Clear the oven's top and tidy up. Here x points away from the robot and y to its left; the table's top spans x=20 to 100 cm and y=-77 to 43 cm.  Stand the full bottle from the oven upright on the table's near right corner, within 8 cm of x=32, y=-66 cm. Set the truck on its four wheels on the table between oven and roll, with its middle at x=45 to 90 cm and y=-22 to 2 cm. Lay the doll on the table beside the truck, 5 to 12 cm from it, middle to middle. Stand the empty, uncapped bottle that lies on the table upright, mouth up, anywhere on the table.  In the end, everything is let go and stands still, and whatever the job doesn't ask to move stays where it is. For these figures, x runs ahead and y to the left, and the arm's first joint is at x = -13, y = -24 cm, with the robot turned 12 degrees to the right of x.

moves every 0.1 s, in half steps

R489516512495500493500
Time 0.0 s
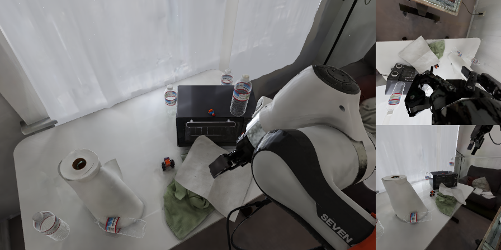C552 R524640322468595507416475453087e592585206

R480532526491502486500
R468548541486502479500
R458556555484504474500
R445572579481504471500
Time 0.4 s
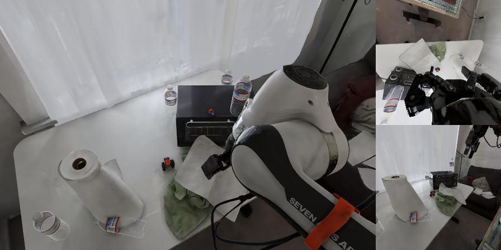C552 R521648324475597501414479454087e587579214

R434584596480504469500
R423600612481506471500
R416612623482506473500
R413620626483504476500
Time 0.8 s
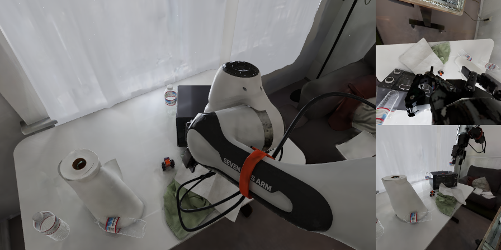C552 R511662336488599493411486457087e574570237

R412622629486504479500
R412622629488504483500
R412622629490506484500
R411622627490506484495
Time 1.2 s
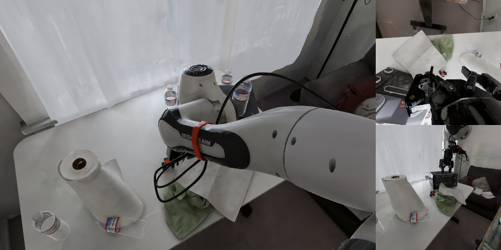C552 R500680351495599487409490459087e560570265

R411622627491506486495
R409624626491504486500
R407626626491504486500
R407628622490504484500
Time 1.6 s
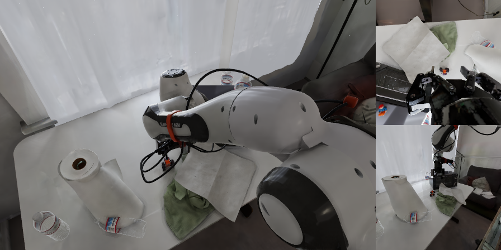C552 R489698367501598482408493461082e548580289

R412626616490506484500
R428610596488506483500
R444594581487506481500
R466556559490506484500
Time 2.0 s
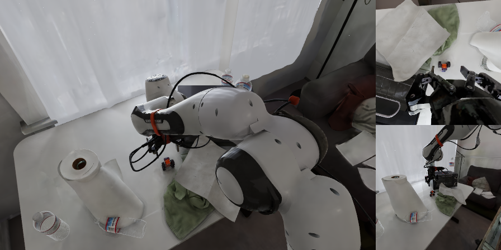C552 R479716378506597475407496463082e538597305

R479526542496504489500
R489502527499502492500
R496490518502502493500
R500486513502502493500
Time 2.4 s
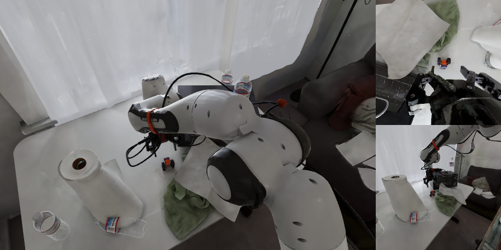C552 R477719381507596474407497463082e535603309

R501490510502502493500
R502496506502502493500
R501502504
R501504502
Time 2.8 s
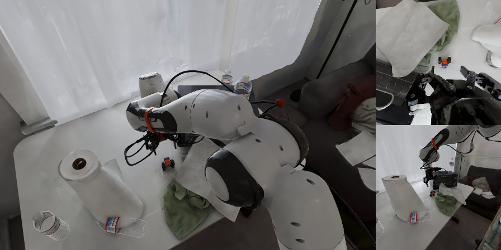C552 R477717382510596475407500464082e534604309

R501504502
hold
hold
hold
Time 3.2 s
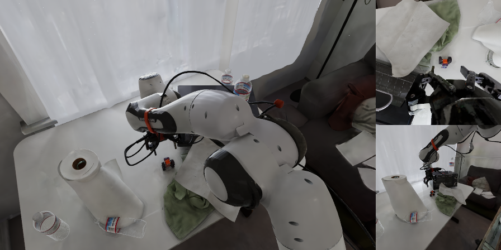C552 R477718382511596475407501464082e533604309

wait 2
R501522491
R504544486499502503500
R504564482
R503576480
R502574480
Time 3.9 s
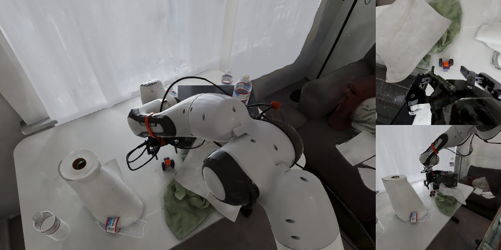C552 R478725380511596473407501464082e533607311

R502568482
R501558485
R502550487
R500532489
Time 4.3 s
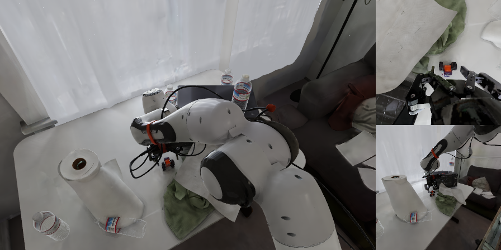C552 R478734378511596473407501465082e532609312

R498518494
R497508497
R497504499503504503500
R497504499503504503460
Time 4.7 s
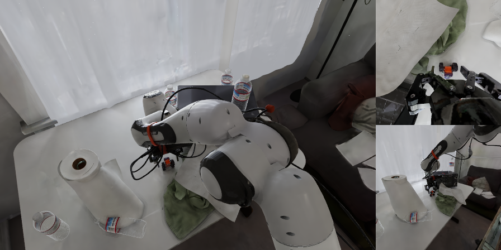C552 R479735377511596473406501465081e532610312

R497504499503502503460
R499504496503502503460
R501502496503502501460
R501498496501502502460
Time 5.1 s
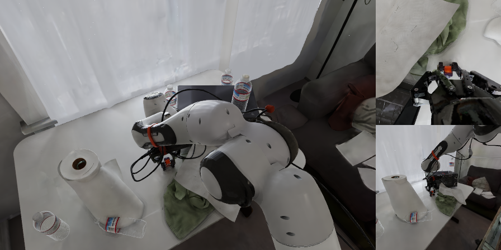C552 R478736378510596474406501466052e532609312

R501496496501500502460
R501496496500500500460
R501496496500500500460
R501474496
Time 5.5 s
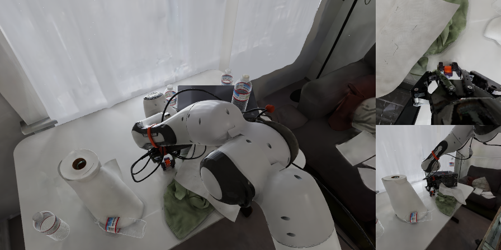C552 R478736378510596475406501465052e532609312

R501452496
R499440496
R501432496
R503448490
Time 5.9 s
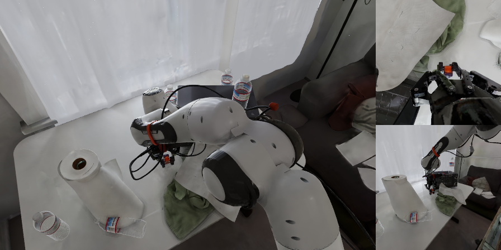C552 R478730379509597476406501465052e533606310

R505466490
R504482488
R505492490493500498490
R503494490494500500490
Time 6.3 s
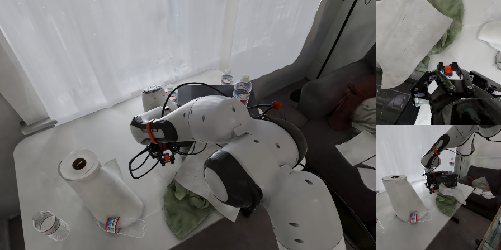C552 R478727378509597476406501466052e533604309

R502492493
R501492496
R499492498
R499494503
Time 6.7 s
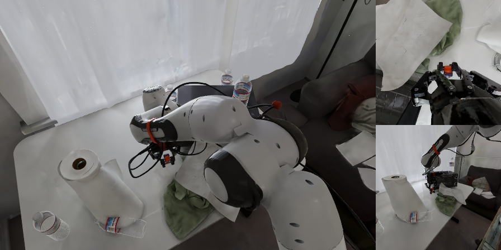C552 R478727377510596474406500466052e533604309

R499496504
R499498504
hold
hold
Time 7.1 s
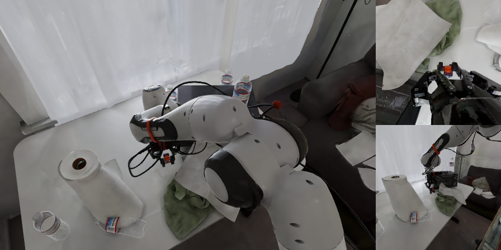C552 R478726377509596474406500466052e534604309

hold
hold
hold
hold
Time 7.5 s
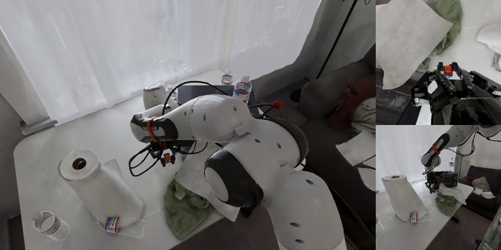C552 R479726377509596474406500465052e534604309

R496502499
R496502499
R494498506510500503490
R491494512519498506490
R485492524527496510490
R485490531533496509490
R474494558543492512490
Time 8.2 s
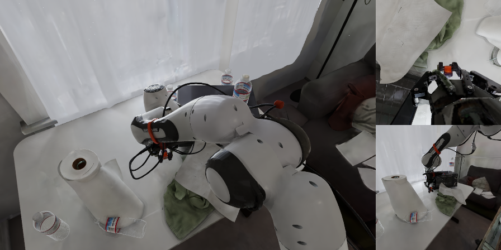C552 R475726382503599484406497465052e534602308

R462498585551492514490
R446506612557490516490
R433514628559492517490
R417524638559492517490
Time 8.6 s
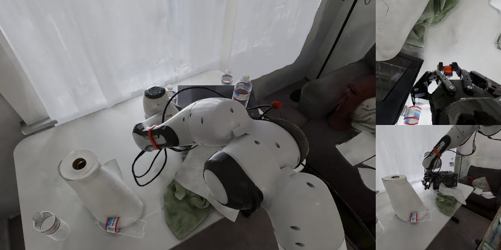C552 R467725398493599510408497461052e532604308

R403532645557494518490
R389536643557496518490
R379536643558496520490
R387534623554496519490
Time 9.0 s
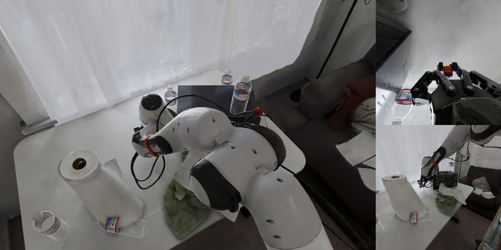C552 R454728417482592534409498458052e526616312

R398530602549496519490
R409528585549494519490
R417524576550494521490
R430524559549494519490
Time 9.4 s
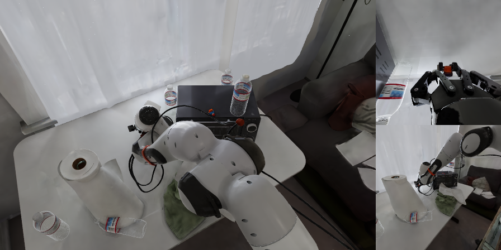C552 R444732429474581552410499457052e519630313

R441524542547494519490
R453532523537494514490
R460536512527494511490
R468536505518496509490
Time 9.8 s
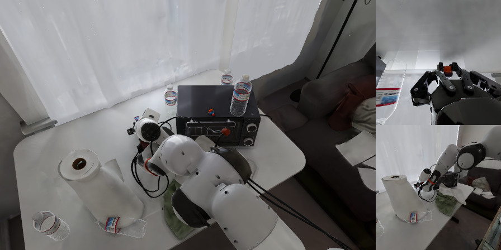C552 R440738433470571563410501456052e515642312

R472534506513496508490
R476520504509496507490
R475508502509496507490
R480504498506498506490
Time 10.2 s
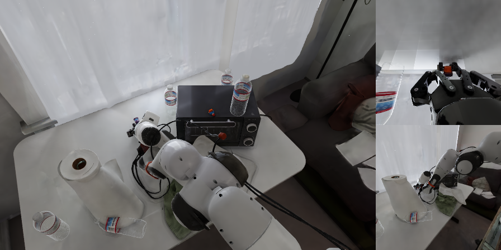C552 R439740434468569565411501455052e514647312

R484504497504498505490
R486504496504498505490
R486504496504498505490
R486504496504498505530
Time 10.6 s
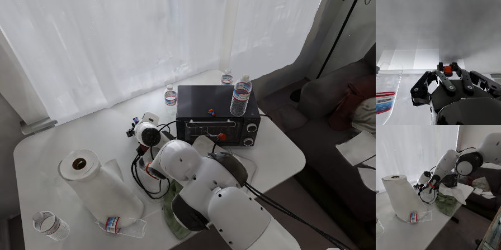C552 R438740434468569565411501455052e514648312

R490504497503498503530
R495504498503500501530
R497502499502500499522
R500498500500500500512
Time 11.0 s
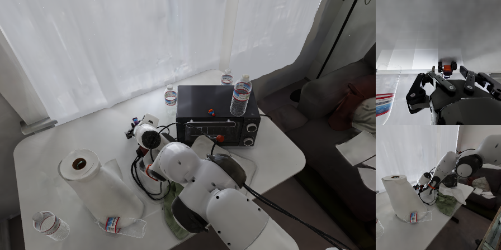C552 R437742433466567566411500454081e514650311

R501496502
R503496501
R503496501
R504498501
R504498501
R504498501
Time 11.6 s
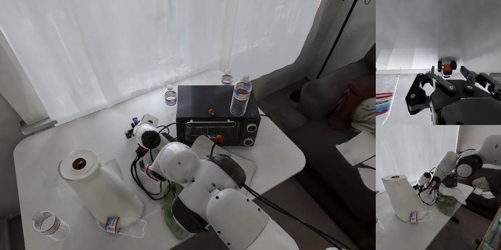C552 R436741433466567566411500454082e514650311

hold
hold
hold
R499498496
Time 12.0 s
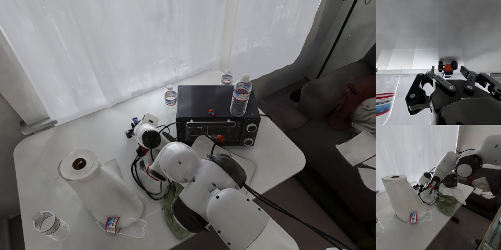C552 R437741434466567566411500455082e514650312

hold
hold
hold
hold
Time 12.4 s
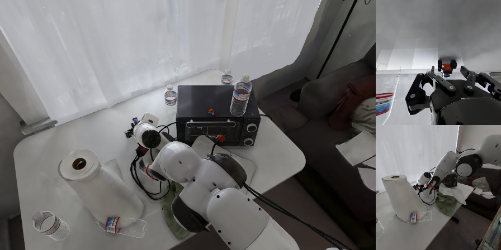C552 R436741434466567566411499455082e514650312

R504502499
R504502499
R507480489
R512456479
R517428471497500497500
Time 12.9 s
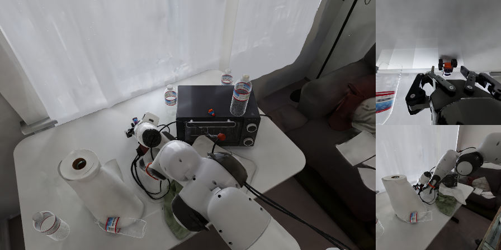C552 R437738433466567566411499455082e514646311

R523408462492502494500
R537398461484504491500
R552398462476508487500
R579384466473510484500
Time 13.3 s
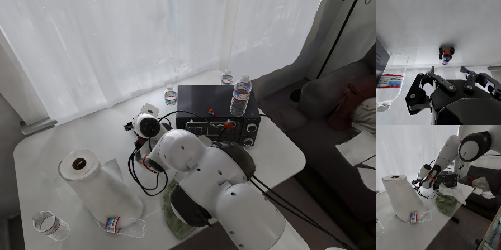C552 R440724431469572563410499457082e516629309

R600368471471510483500
R620358474471508485500
R630354477474508486500
R636356477476508487500
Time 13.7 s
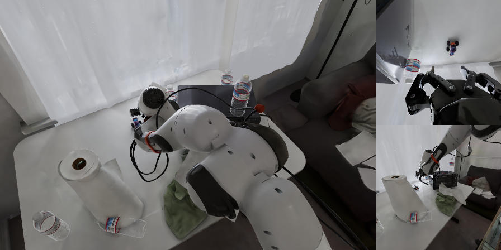C552 R454702430477581554408500461082e527607307

R638362476477508489500
R638370476478508491500
R639374478478508493500
R641378480481510494500
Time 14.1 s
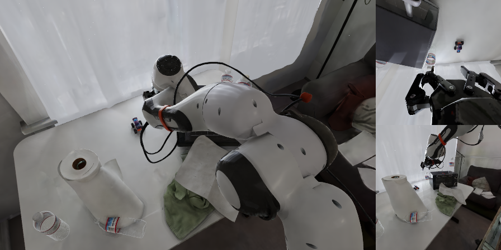C552 R474680428483587547407502463082e539592301

R642380481482510496500
R646386480482510498500
R646388480482510498500
R651394478483512500500
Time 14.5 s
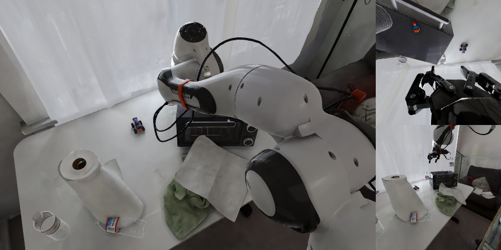C552 R494661426487591540406502465082e550582293

R652398480483512500500
R658404478483512500486
R660410477485512499486
R666418477485512499483
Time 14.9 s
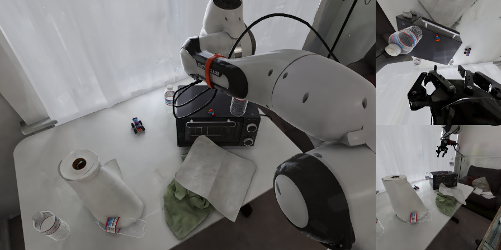C552 R514648422490594534405502467069e557576286

R668422477485514501493
R668432477485514501495
R668440477485514501500
R643460485485514501500
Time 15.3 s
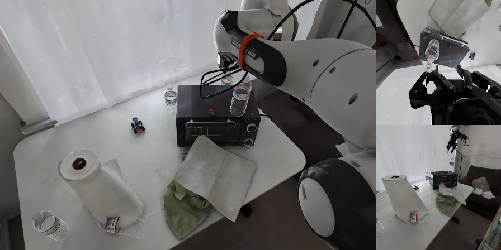C552 R539637416494596527404502471062e563573279

R620476491487516500500
R573490504492514503500
R539496514495510504500
R517498517497508503500
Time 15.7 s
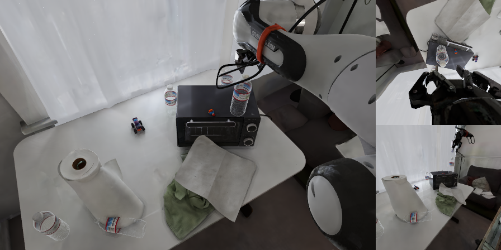C552 R553634413495597522404502474062e566572278

R511496519499508503500
R512496521499508503500
R512494521499508503500
R512496521499508503500
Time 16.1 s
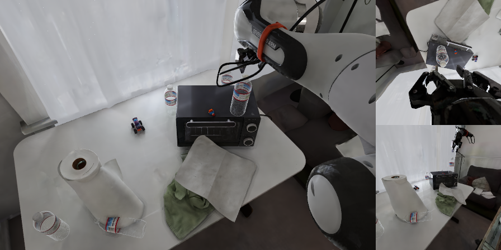C552 R553634413495597522403501474062e566572278

R509500520501508502500
R503504516
R499504509
R497502503
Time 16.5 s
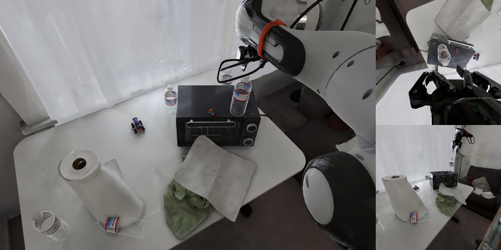C552 R555634415495597522403500477062e565573280

R496498499
R497496497
R499498496
R501498496
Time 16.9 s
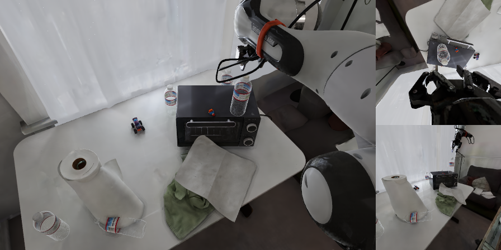C552 R554634416495597522403500477062e565573281

R502500495
R502500495
R502500495
R501500496
R501500496
R498522505
R494544513
R492564520
R491576529
R492576531
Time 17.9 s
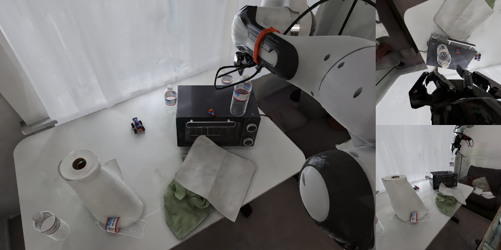C552 R553641417495598522403500477062e565574282

R492570531
R493548524
R494528519
R495512515
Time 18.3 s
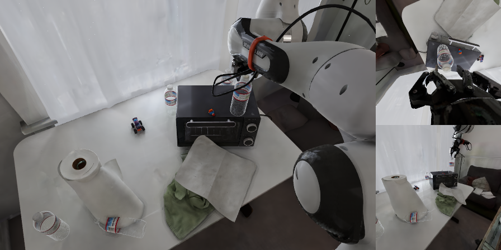C552 R553648419496598521403501478062e564575285

R496504512
R496504512
R495504510
R497506510501498502460
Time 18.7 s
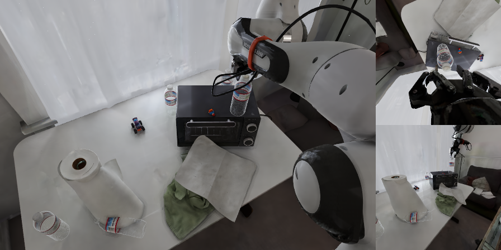C552 R553648419495597522403500478061e564575285

R498506507500498500460
R500506506500498500460
R500502506500498500460
R499500504500498500461
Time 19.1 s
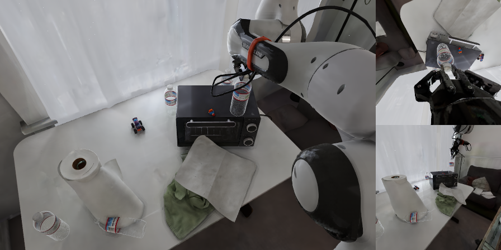C552 R552649420495597522402500478030e564575285

R501500502500498500471
R501498502500498500471
R501498502500498500472
R501478502
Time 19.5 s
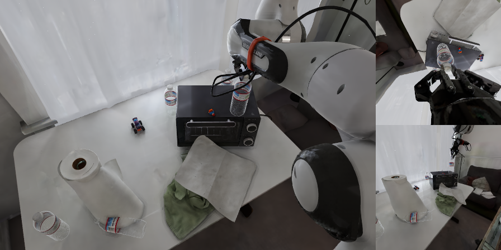C552 R552649420495597522403500477029e564575285

R501460502
R501448502
R502436499
R501442497
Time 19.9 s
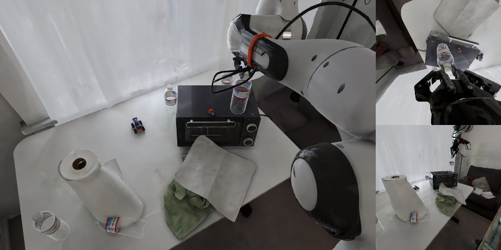C552 R552646420495597522403500477029e564576286

R503454497
R502466495
R504474494
R504476494
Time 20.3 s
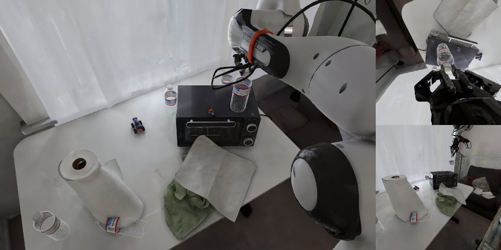C552 R552643421495597522403500477029e564576286

R504478494
R502482495
R501490496
R500496494
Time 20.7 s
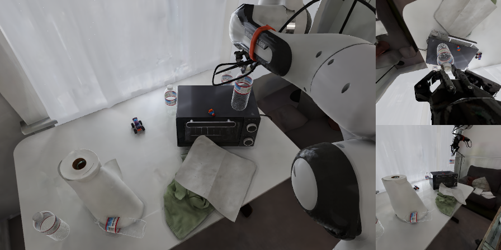C552 R552641421495597522403500477029e564576286

R498498494
R500500494
R501500496
R501500496
R501500496
R501500496
R501502496
R501502496
R501504497
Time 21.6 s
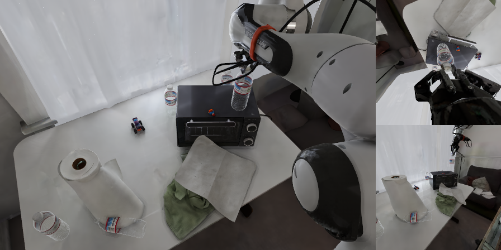C552 R552640420495597522403500477029e564575285

hold
hold
hold
hold
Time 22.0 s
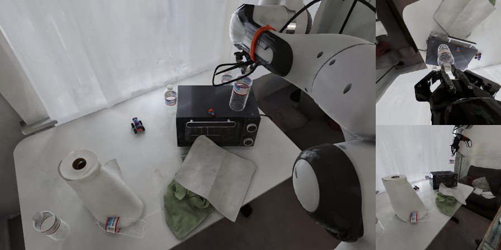C552 R552641420495597522403500477028e564575285

hold
hold
R515492482500504500490
R529488462500508500490
R557496429500512500490
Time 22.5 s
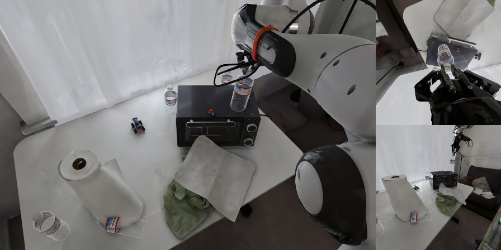C552 R554640418494598522402499478027e565574282

R581506399502514499490
R605532389501516497490
R617554386503516497490
R620580407503514497490
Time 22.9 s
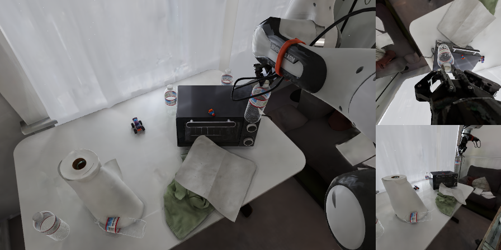C552 R569644404496598521401499485027e569570271

R618598426503512497490
R611614454503510497490
R609622478503508497490
R600628501503506497490
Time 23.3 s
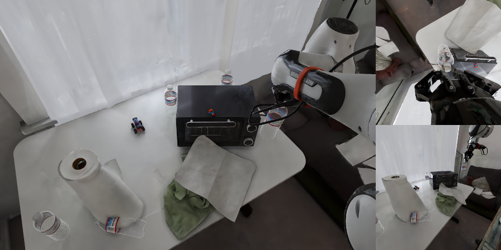C552 R584658396497598522400499492027e572569265

R595630517501506497490
R583638532502508499490
R577644543502510499490
R557632541502508499490
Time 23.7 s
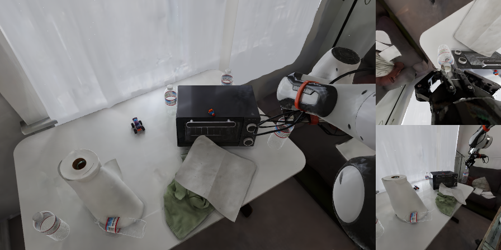C552 R597677396499598522400499497027e573571273

R543616538501508497490
R528588530
R518566526
R512550521
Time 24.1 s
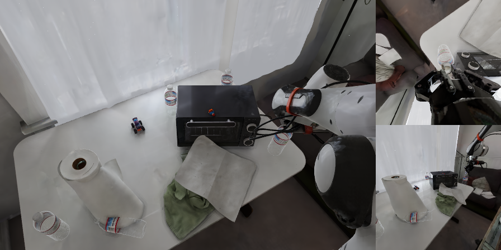C552 R601694398500598521400500501027e572575284

R509542520
R508528516
R506518517
R505510515
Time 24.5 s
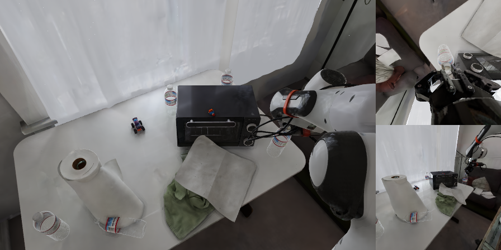C552 R601698399500598521400500501027e572576287

R505504515
R507504514
R507504514
R507504513502498499534
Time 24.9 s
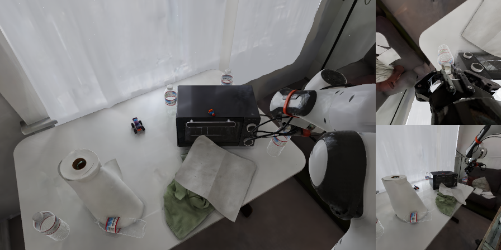C552 R602698399500597522400500501027e572576287

R506506511500500500534
R503504509500500500534
R501506504498500501525
R501514496498500501516
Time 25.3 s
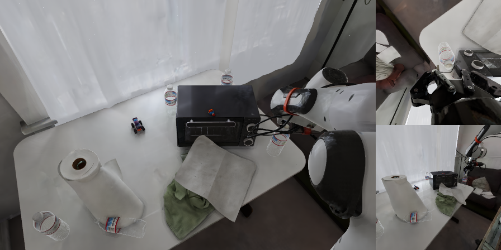C552 R602697401500597524400500501055e572577288

R499516492496500499506
R499514492
R498508494
R499502496
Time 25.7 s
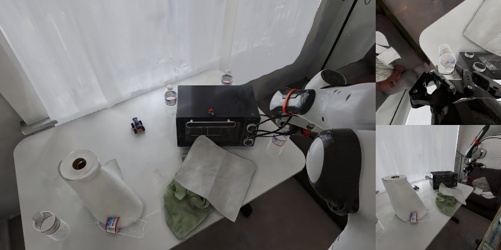C552 R602699401500597523400500501061e572577289

R497496499
R497496499
R497496499
R499496498
R499496496
R499498496
R499498496
R499498496
R499498496
R499472496
R499446496
R487436498498494501500
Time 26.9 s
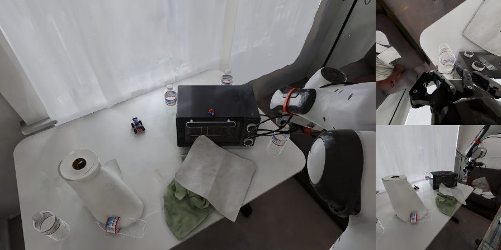C552 R602697401501597522400501500061e572577288

R475434500496486501500
R445450507494480502500
R417466512492474501500
R377480524491470499500
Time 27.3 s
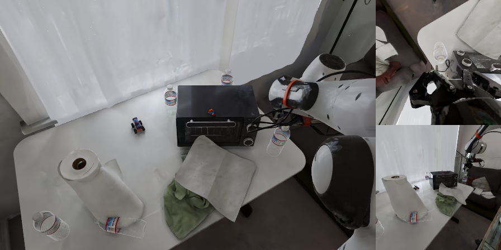C552 R596689402498598520400500493061e571575284

R350488532490466497500
R333490538490468497500
R330492541490472497500
R333492544490476497495
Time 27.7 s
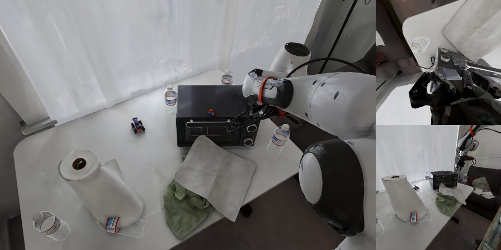C552 R567685406495599514404499473061e566576286

R336492547490476495495
R340488550492476494488
R338486553492476494492
R352488550492474494494
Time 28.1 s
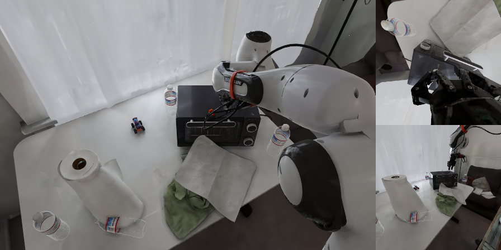C552 R541681410495599510408500460048e560579291

R367492549489474493500
R407506542489476493500
R437516539491478493500
R471522532494484496500
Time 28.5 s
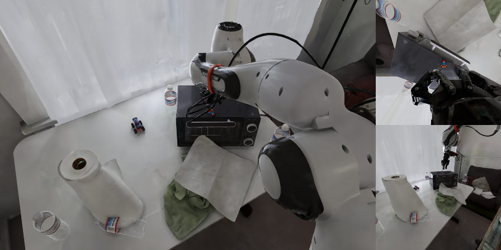C552 R526679413497600505414500450048e555583296

R490520525497490497500
R498514518497494499500
R501510515
R500508513
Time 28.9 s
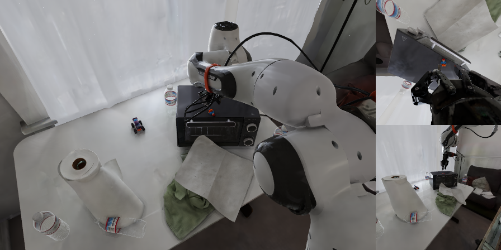C552 R525680415498600504414500448048e554585299

R500508513
R501510510
R501508508
R501504504
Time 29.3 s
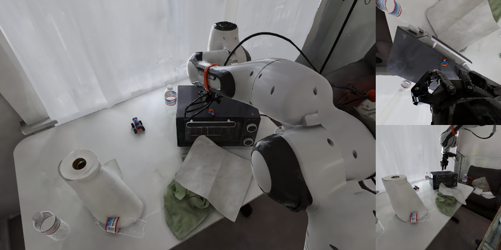C552 R525682416498600503415500447048e553586300

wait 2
R497498497
R497498497
R499498496
R499500496
R499498496
R497500497
R499500496
R499498496
R499522496
R499546498501502502500
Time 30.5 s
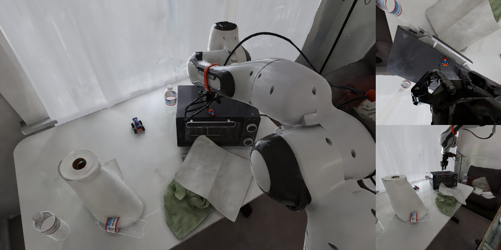C552 R525682416498600503415500447048e553587301

R497564499
R497572503503504501500
R496570508
R495562510
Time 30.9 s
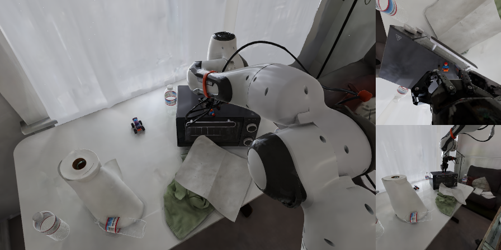C552 R526691415499600501415500447048e552588302

R493542511505504502500
R493524511505504502500
R494512508505504502500
R494506508505504502500
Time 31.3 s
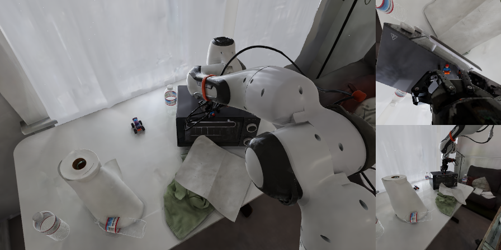C552 R526695415499600501415500447048e552589304

R494504508505504502500
R494504508505504502500
R496506506503502503460
R496506501503502501460
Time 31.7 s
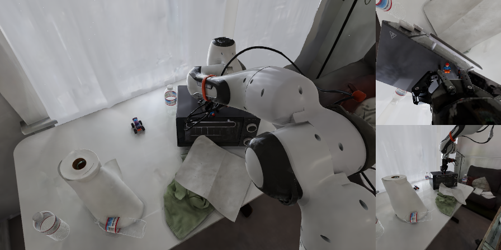C552 R525695416498600503415500448040e552589304

R498504501500502500460
R500502500500502500465
R502504499500500500475
R502506499500500500485
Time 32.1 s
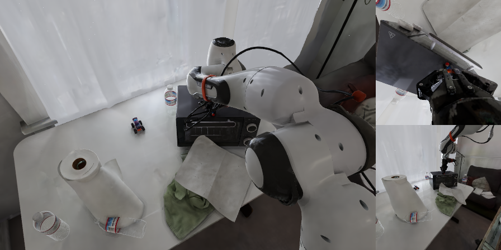C552 R525695417498600504414500448016e552589304

R502504499500500500485
R501504497500500500485
R501486497
R501466497
R501454497
R501440497
R503446497
R502456495
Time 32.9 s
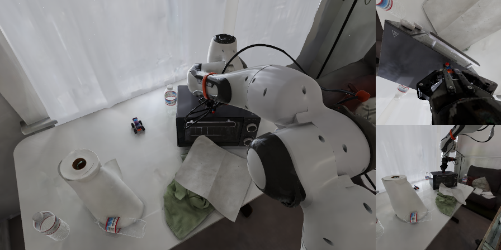C552 R525691417497600505414500448016e552588303

R504468492
R504474492
R504478492
R504478492
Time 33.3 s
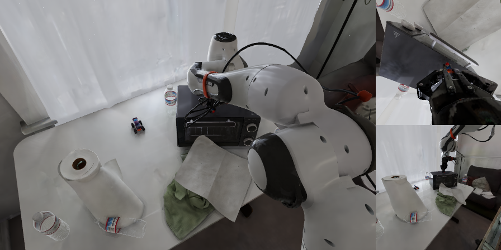C552 R525690417497600505414500448016e553588302

R504478494
R503482497
R504490499
R504498499
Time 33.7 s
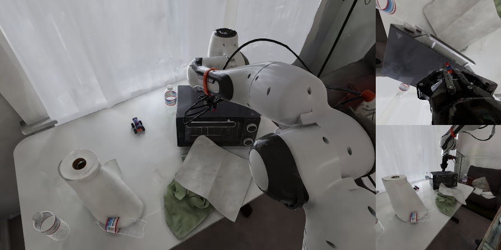C552 R525687416497600504414499448016e553587301

R503504501
R503506501
R503504501
R503504501
R503504501
R503504501
R501504502
R500504500
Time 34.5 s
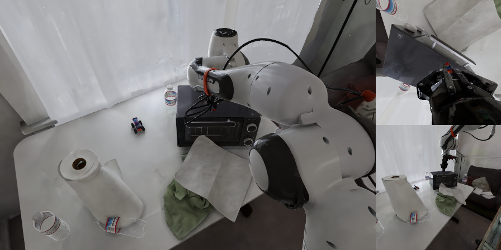C552 R525687416497600503414500448016e553587301

R500504500
R473494501503500501490
R447482500505500502490
R398478500508502504490
R358476501510502503490
R329488503510500503490
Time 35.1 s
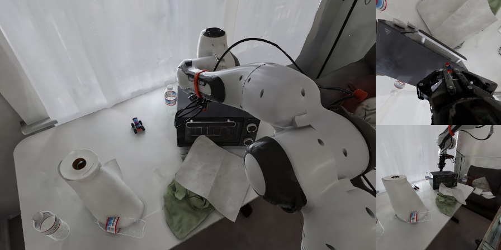C552 R516685415497600505414499449016e551587301

R318504507510500503490
R318530514510500503490
R325550520510502503490
R333574525510502505490
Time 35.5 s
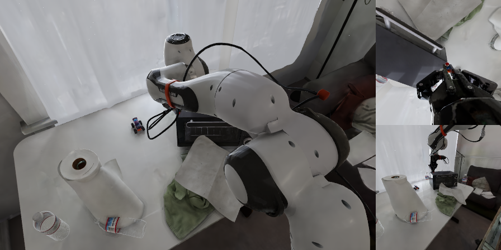C552 R486688412495600508414500449016e541593303

R341590529508502506490
R351608529508502506490
R358620531510502505490
R372634533510502505490
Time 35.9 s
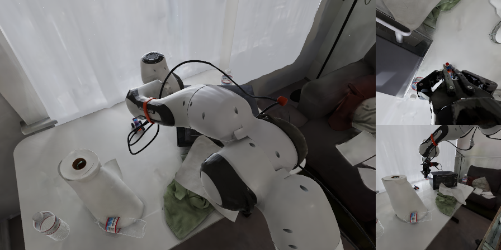C552 R466704412494599510413500450016e531605308

R380644532510502505490
R394650531510502505490
R403652532511500507490
R421630530511500507490
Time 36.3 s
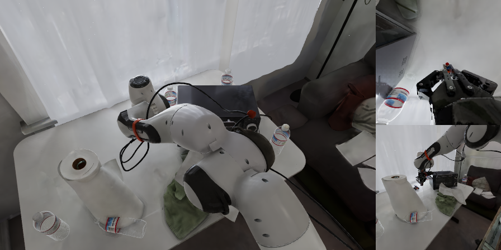C552 R453727413494599512413500451016e523622313

R436610529511500507490
R454578527511502507490
R467554527510500505490
R474538522508500504490
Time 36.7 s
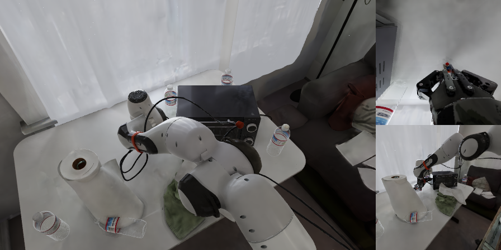C552 R449741414492599514413500451016e519634315

R478532521508500504490
R481520517506500504490
R483512517506500504490
R484504516506500504490
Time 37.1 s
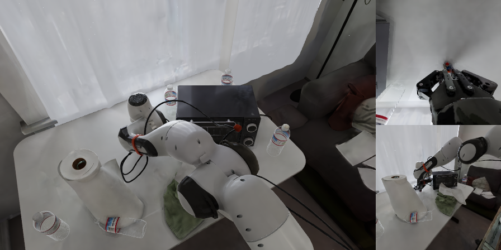C552 R448744415492599514413500452016e519638315

R484500514506500504490
R486500514505500502490
R488500513
R489500510505500502528
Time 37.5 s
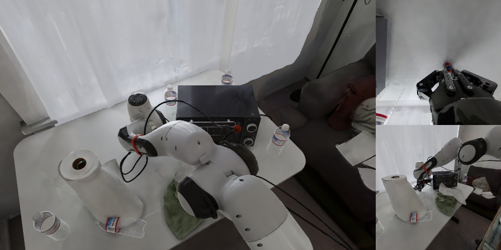C552 R447744416491598516412500452016e519639315

R492502507503500501528
R495502504503500501528
R498500501502500499518
R499500498500500500509
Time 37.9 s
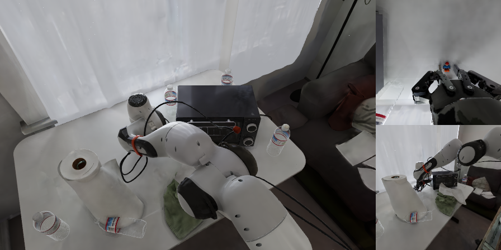C552 R446744417490598517412500452044e519640315

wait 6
R501474497
R501450497
R504428492499490498500
R509416484497482499500
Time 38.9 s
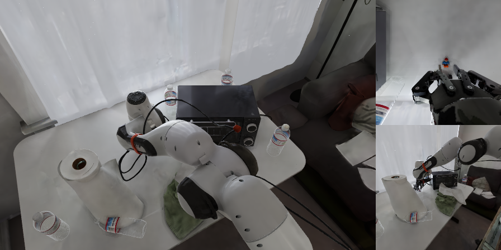C552 R445739418489598519413500451044e519638315

R523418462497470497500
R534424441494462496500
R546430416492458496500
R553430398492456496500
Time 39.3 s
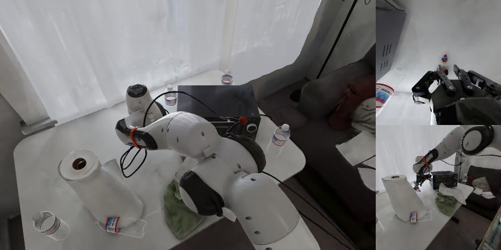C552 R447730415488598517421501439044e521626313

R568424370495454498500
R581418344495452498500
R591414319497454497500
R596414305496454495500
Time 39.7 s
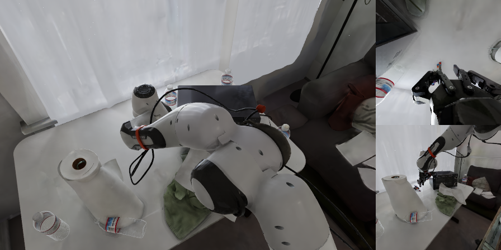C552 R453722403486598514432501427044e527608308

R597418294498456494500
R593422289499458496500
R586430287501460496500
R579436287501460496500
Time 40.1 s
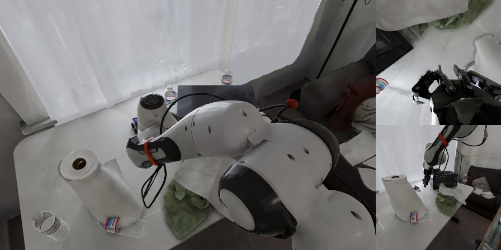C552 R463711375486599510448501415044e538586293

R565446288502462495500
R551452291504462494500
R529466294506464494522
R509476299506464494522
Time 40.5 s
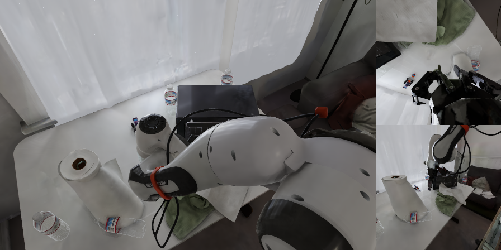C552 R466705347487599507462502408051e546576278

R481494309508466493540
R461508323508470493531
R440526343509474490521
R427540360509478490512
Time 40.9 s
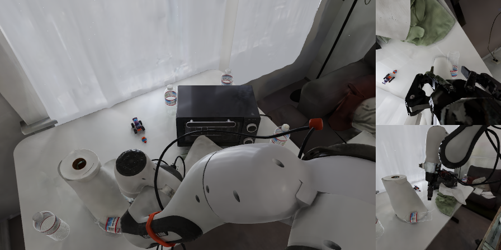C552 R458707321490599509476506403086e546573270

R434548396511484490500
R439558424511488488500
R459546462506492492500
R476532485502496495500
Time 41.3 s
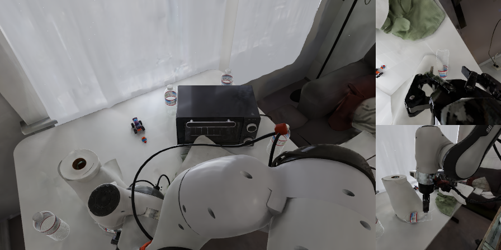C552 R450713308494599513481511402088e540575270

R490516501
R498504505
hold
hold
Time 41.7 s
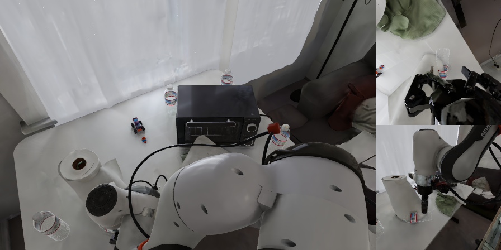C552 R449714309495599513481511402088e538576272

hold
R502500495
R502502495
R502502495
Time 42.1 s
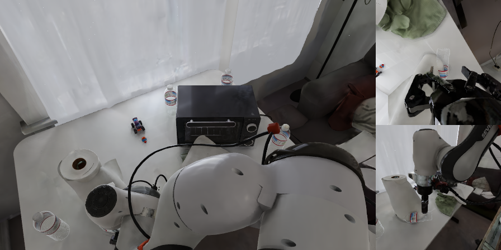C552 R449714309495599513482512402088e538576272

R502500495
hold
hold
hold
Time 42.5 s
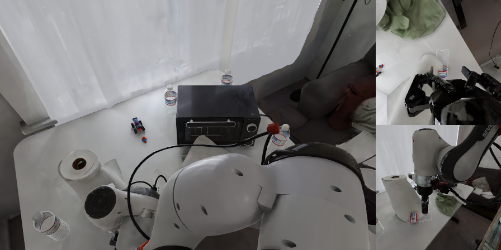C552 R449715308495599513482512402088e537577272

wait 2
R506522506
R514546510
R522580515499500498500
R526606520
R519606519
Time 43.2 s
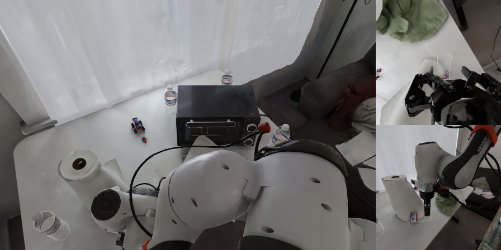C552 R452722310498599514482513402088e535579275

R512598515
R501582508
R490570508
R484560508
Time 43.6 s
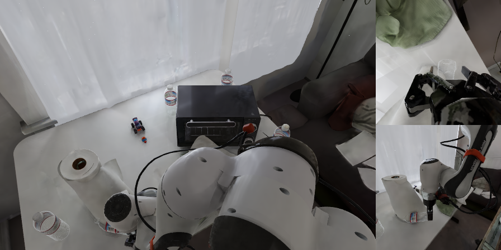C552 R456736312499599512482512402088e528585281

R482556509
R484540508
R486526507
R485512505
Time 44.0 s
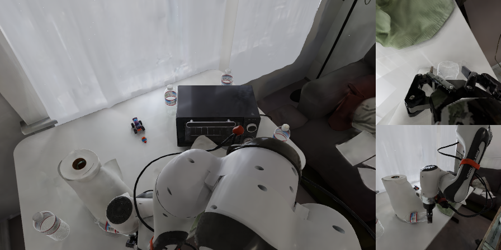C552 R455742312498599512482512402088e524589283

R487504505
R491502503501498502460
R496502501500500500460
R498502501500500500460
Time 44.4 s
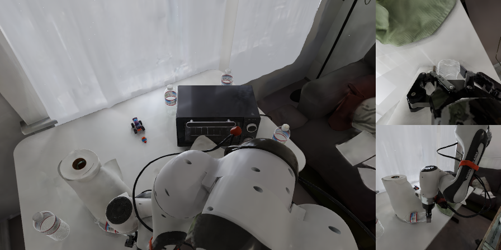C552 R453742313497599513482512402069e523589283

R500502500500500500460
R502502499500500500460
R502502499500500500460
R501502497500500500460
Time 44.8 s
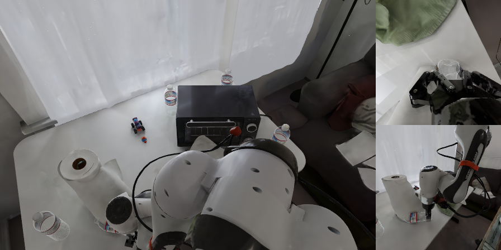C552 R453742313497599513483512402060e523589283

R503502497500500500460
R507498495500492500490
R513494495500484500490
R521490493499474498490
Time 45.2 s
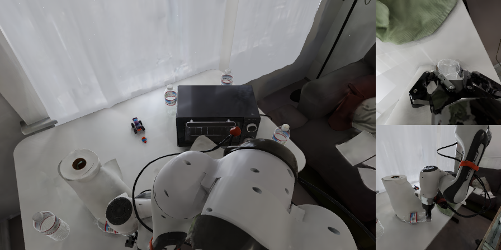C552 R453742313496599514486513402059e523589283

R528486490497464499490
R535484490497460499490
R541484490497460499490
R543484489499462498490
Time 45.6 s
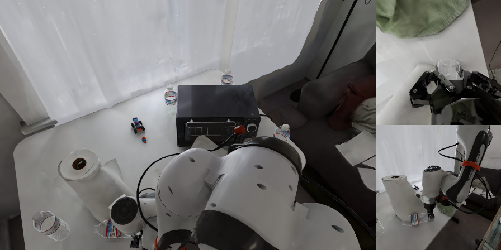C552 R455742312494599512502513401059e525589284

R542482487499462498490
R541484485499462498490
R540484486499462498490
R538486489500462500490
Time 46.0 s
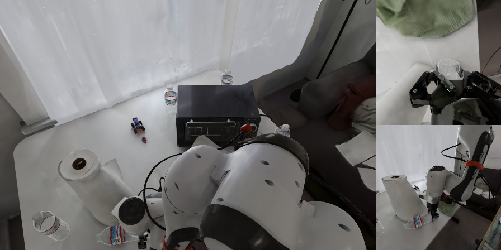C552 R458742311493599511517513402059e527588285

R538488489500462500490
R540490488499460498490
R542494487499460498490
R540496488499464498490
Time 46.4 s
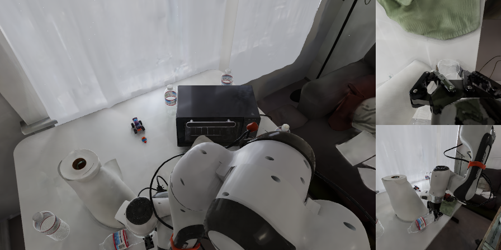C552 R461742310490599510536513408059e529587286

R538498489499470498490
R535498490499480496490
R531498491497488497490
R526498491497492497490
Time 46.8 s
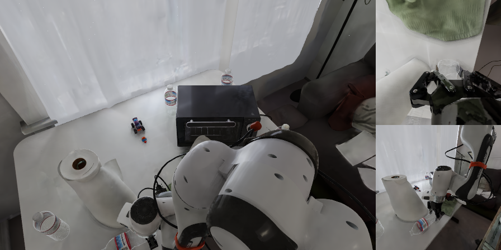C552 R462742310489599510543514411059e530587287

R527498493497494497490
R525500491499494496528
R525500491499496496528
R523500492499496496528
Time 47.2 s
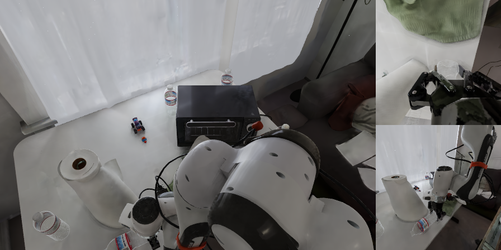C552 R464743309490599508545512412071e530587287

R514496497499498498521
R498488505502498499511
R491486510
R474482499500500494500
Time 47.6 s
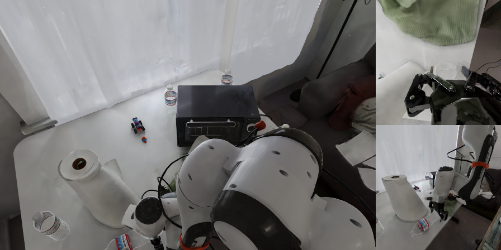C552 R466743308490599507546511412087e531586288

R462482490497502486500
R448482478495502479500
R438484473491502474500
R432490471490502472500
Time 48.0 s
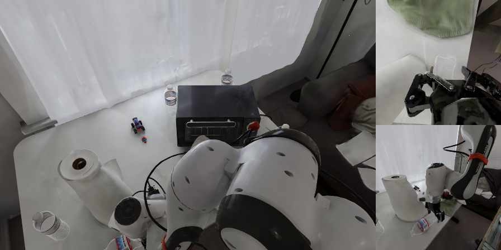C552 R461740305499600506547506412087e532586286

R430498470487502471500
R429510468486502471500
R426520465483502470500
R433528466484502474500
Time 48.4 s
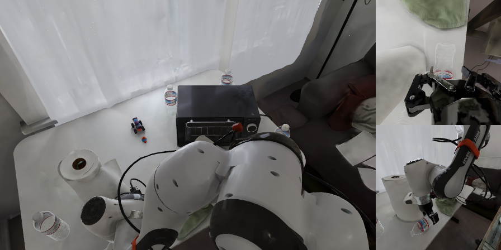C552 R453735301515599502548495412087e527589287

R438530469486502478500
R454532478488502485500
R467530484490504491500
R479526488494504494500
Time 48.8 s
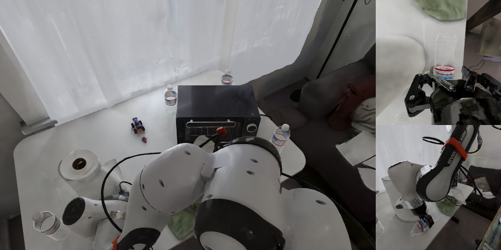C552 R448737299521598499547489413087e522593288

R486522490494504496500
R488518489496502495500
R488516489496502495500
R488516491
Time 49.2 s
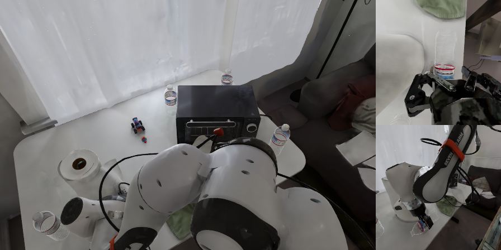C552 R447738298523597498547487412087e521595289

R492514496
R496510501
R499504504
R502498506
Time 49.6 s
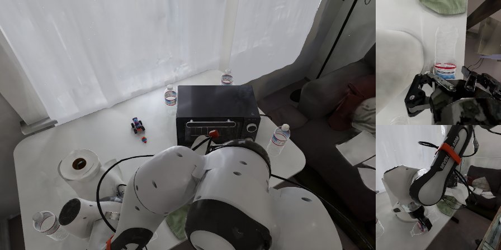C552 R446740298524597496546486412087e519597289

R503496503
R503496501
R504496499
R504496499
R504496499
R504496499
R504496501
R504496501
R501506504507504502500
R498514507516506503500
R495520510520508503500
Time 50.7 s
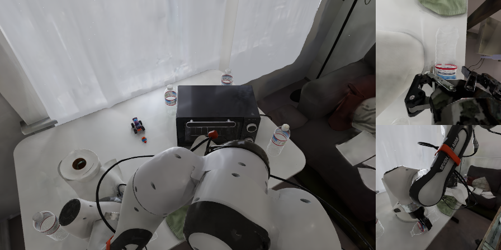C552 R446740298524597497545486412087e518597289

R491524510523508505500
R490518508519506506500
R492514507513504506500
R494512506508504506500
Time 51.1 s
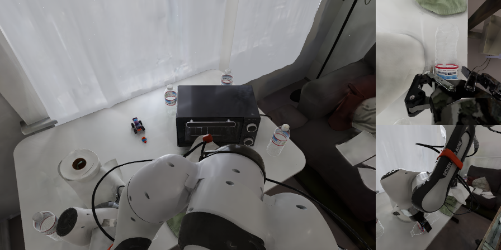C552 R445742298525597504543492410087e516597286

R494510508508504506500
R494510508506502506460
R494510506506502506460
R497510503506502504460
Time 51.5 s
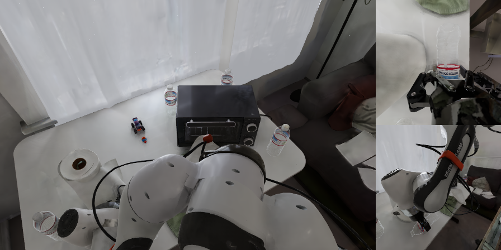C552 R445742299523597506542495409069e516597286

R498508501503502501460
R498506501501500502460
R500506500500500500460
R500506500500500500460
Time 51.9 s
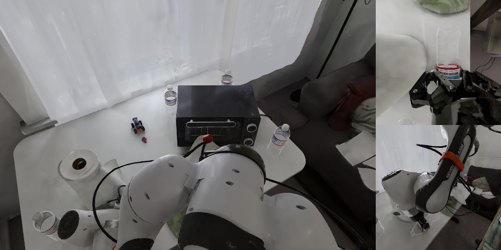C552 R445743299523597507542497409060e516597286

R500504500500500500460
R500486500
R500466500
R500440500
R502416499
R505410496
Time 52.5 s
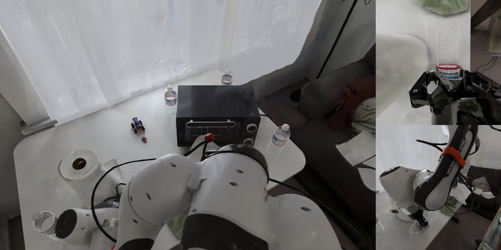C552 R443738300521597509542499409060e517595285

R512412492
R518434490494500496490
R519454489492498494490
R519470489492498494490
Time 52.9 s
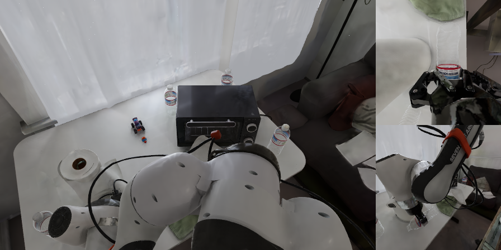C552 R442731301520597510541501409060e520591283

R519478489492498494490
R518480490492498494490
R515478488492498494490
R510478492494498496490
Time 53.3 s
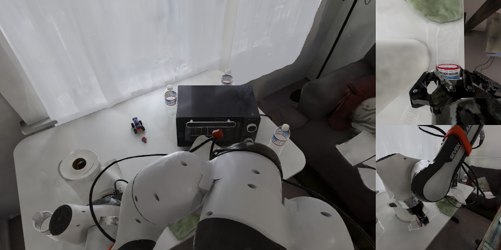C552 R444731300522597508542498409060e521591283

R507482495
R504490499
R504498499
hold
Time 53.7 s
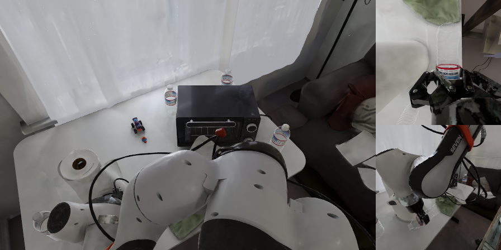C552 R445728299522597507542497409060e522589282

R500504500
hold
R496502501
R496502501
R496502501
R496502501
R496502501
R496502501
R497484503494498508490
R498466505491498518490
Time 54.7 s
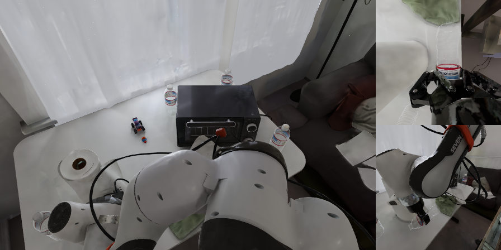C552 R445728299521598505542496410060e524589282

R502452512489496527490
R512444517488494532490
R526438525484492540490
R533438528483492547490
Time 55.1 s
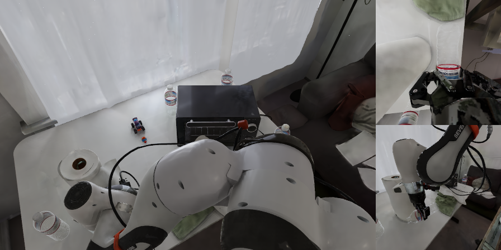C552 R444721302505600496545494411060e532584283

R536442530478492552490
R539448531478492557490
R527456516478492559490
R515464505478494559490
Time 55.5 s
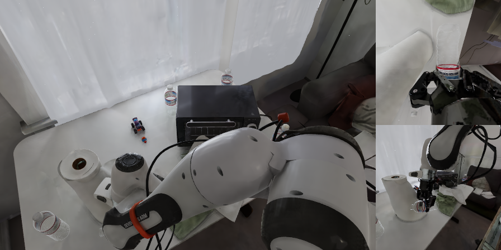C552 R446713306476595479549494413060e545578283

R497470484478494559490
R481474471478494559490
R464482458476496559490
R450488450473498561490
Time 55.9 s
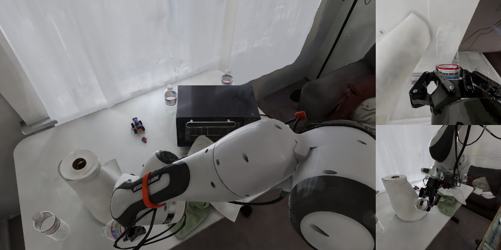C552 R445709301451581468552497415060e554579289

R443494446467498563490
R436496446462500567490
R436502453459500570490
R438506458457502570490
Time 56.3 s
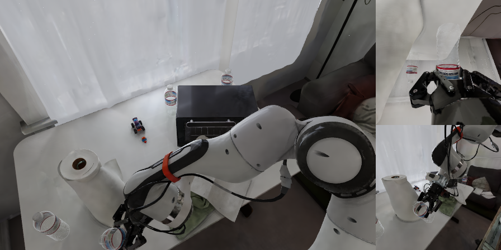C552 R441710293434560455556499417060e566596311

R445510471459504565490
R451514481462508560490
R460526495472508546490
R465536497480506533490
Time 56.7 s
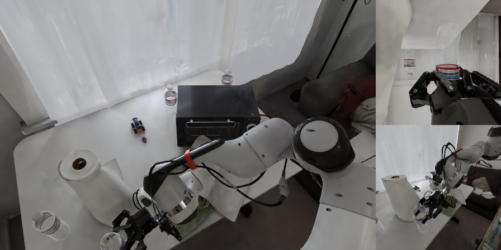C552 R437712290422535449554499416060e578622327

R471538497488502521490
R478540497496500512490
R482528496499498509490e498562511
R486520496e496542508
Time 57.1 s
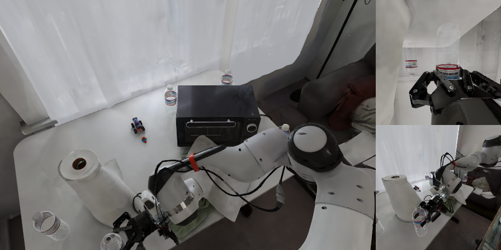C552 R435717290418525449552499415060e581637330

R490514495
R492514494
R494514496
R496514495
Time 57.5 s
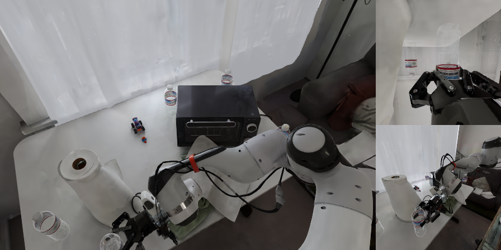C552 R434717290418524449553500415060e581639331

R496514495499498498528
R494510496499498498528
R494506496499500498528
R495504498499500498520e496506501
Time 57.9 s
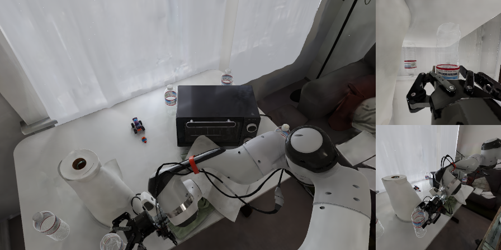C552 R434718289418524448554500416081e581640331

R497502499501500497511
hold
hold
hold
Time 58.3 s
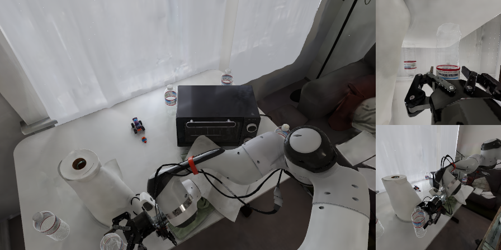C552 R434719289418525448553500416087e580641331

hold
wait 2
R515486507
R529474517
R551458529
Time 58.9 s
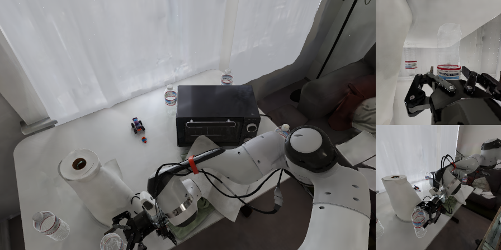C552 R434718291418525449553500415087e582639331

R571446539
R586432539501496496500
R594428539504496492500
R594410530507494485500e561334427
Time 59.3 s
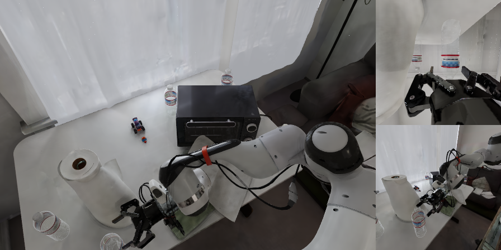C552 R442708299416524451551500414087e590629326

R588396522512494479500
R577400509514492474500
R570414499518492468500
R561444491516492469500
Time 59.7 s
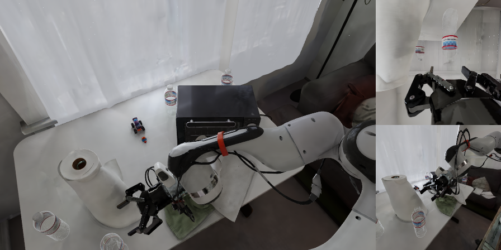C552 R448690304418532453551502414087e597610316

R554466491513492470500
R545492490507494478500
R537506496505494483500
R530512496501496491500
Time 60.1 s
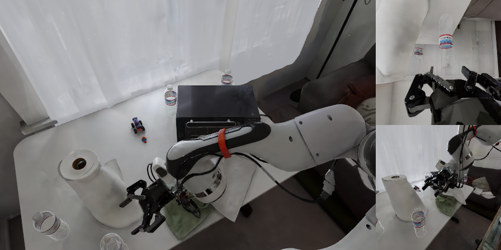C552 R452687303423542453552501415087e595597307

R525508498501496496500
R520504497
R518502498
R517502500
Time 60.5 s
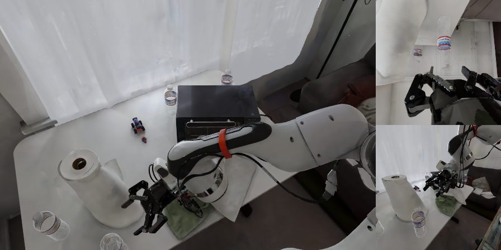C552 R454688303424543452553500415087e595595306

R511502500
R504500499
hold
hold
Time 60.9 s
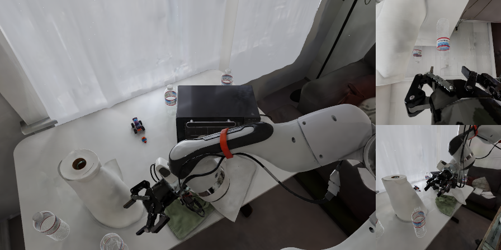C552 R455688303424544452554500416087e595594304

hold
hold
hold
hold
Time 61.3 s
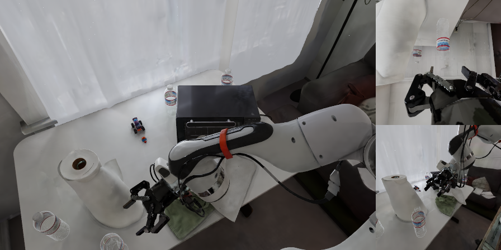C552 R455688303424544452554500416087e595594304

hold
hold
hold
hold
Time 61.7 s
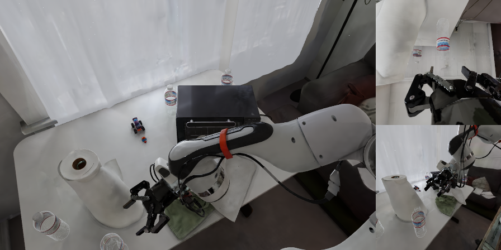C552 R455688303424544452554500416087e595594304

hold
hold
hold
hold
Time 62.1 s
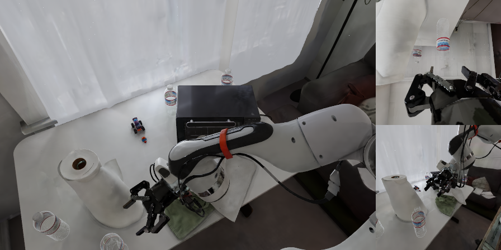C552 R455688303424544452554500416087e595594304

done
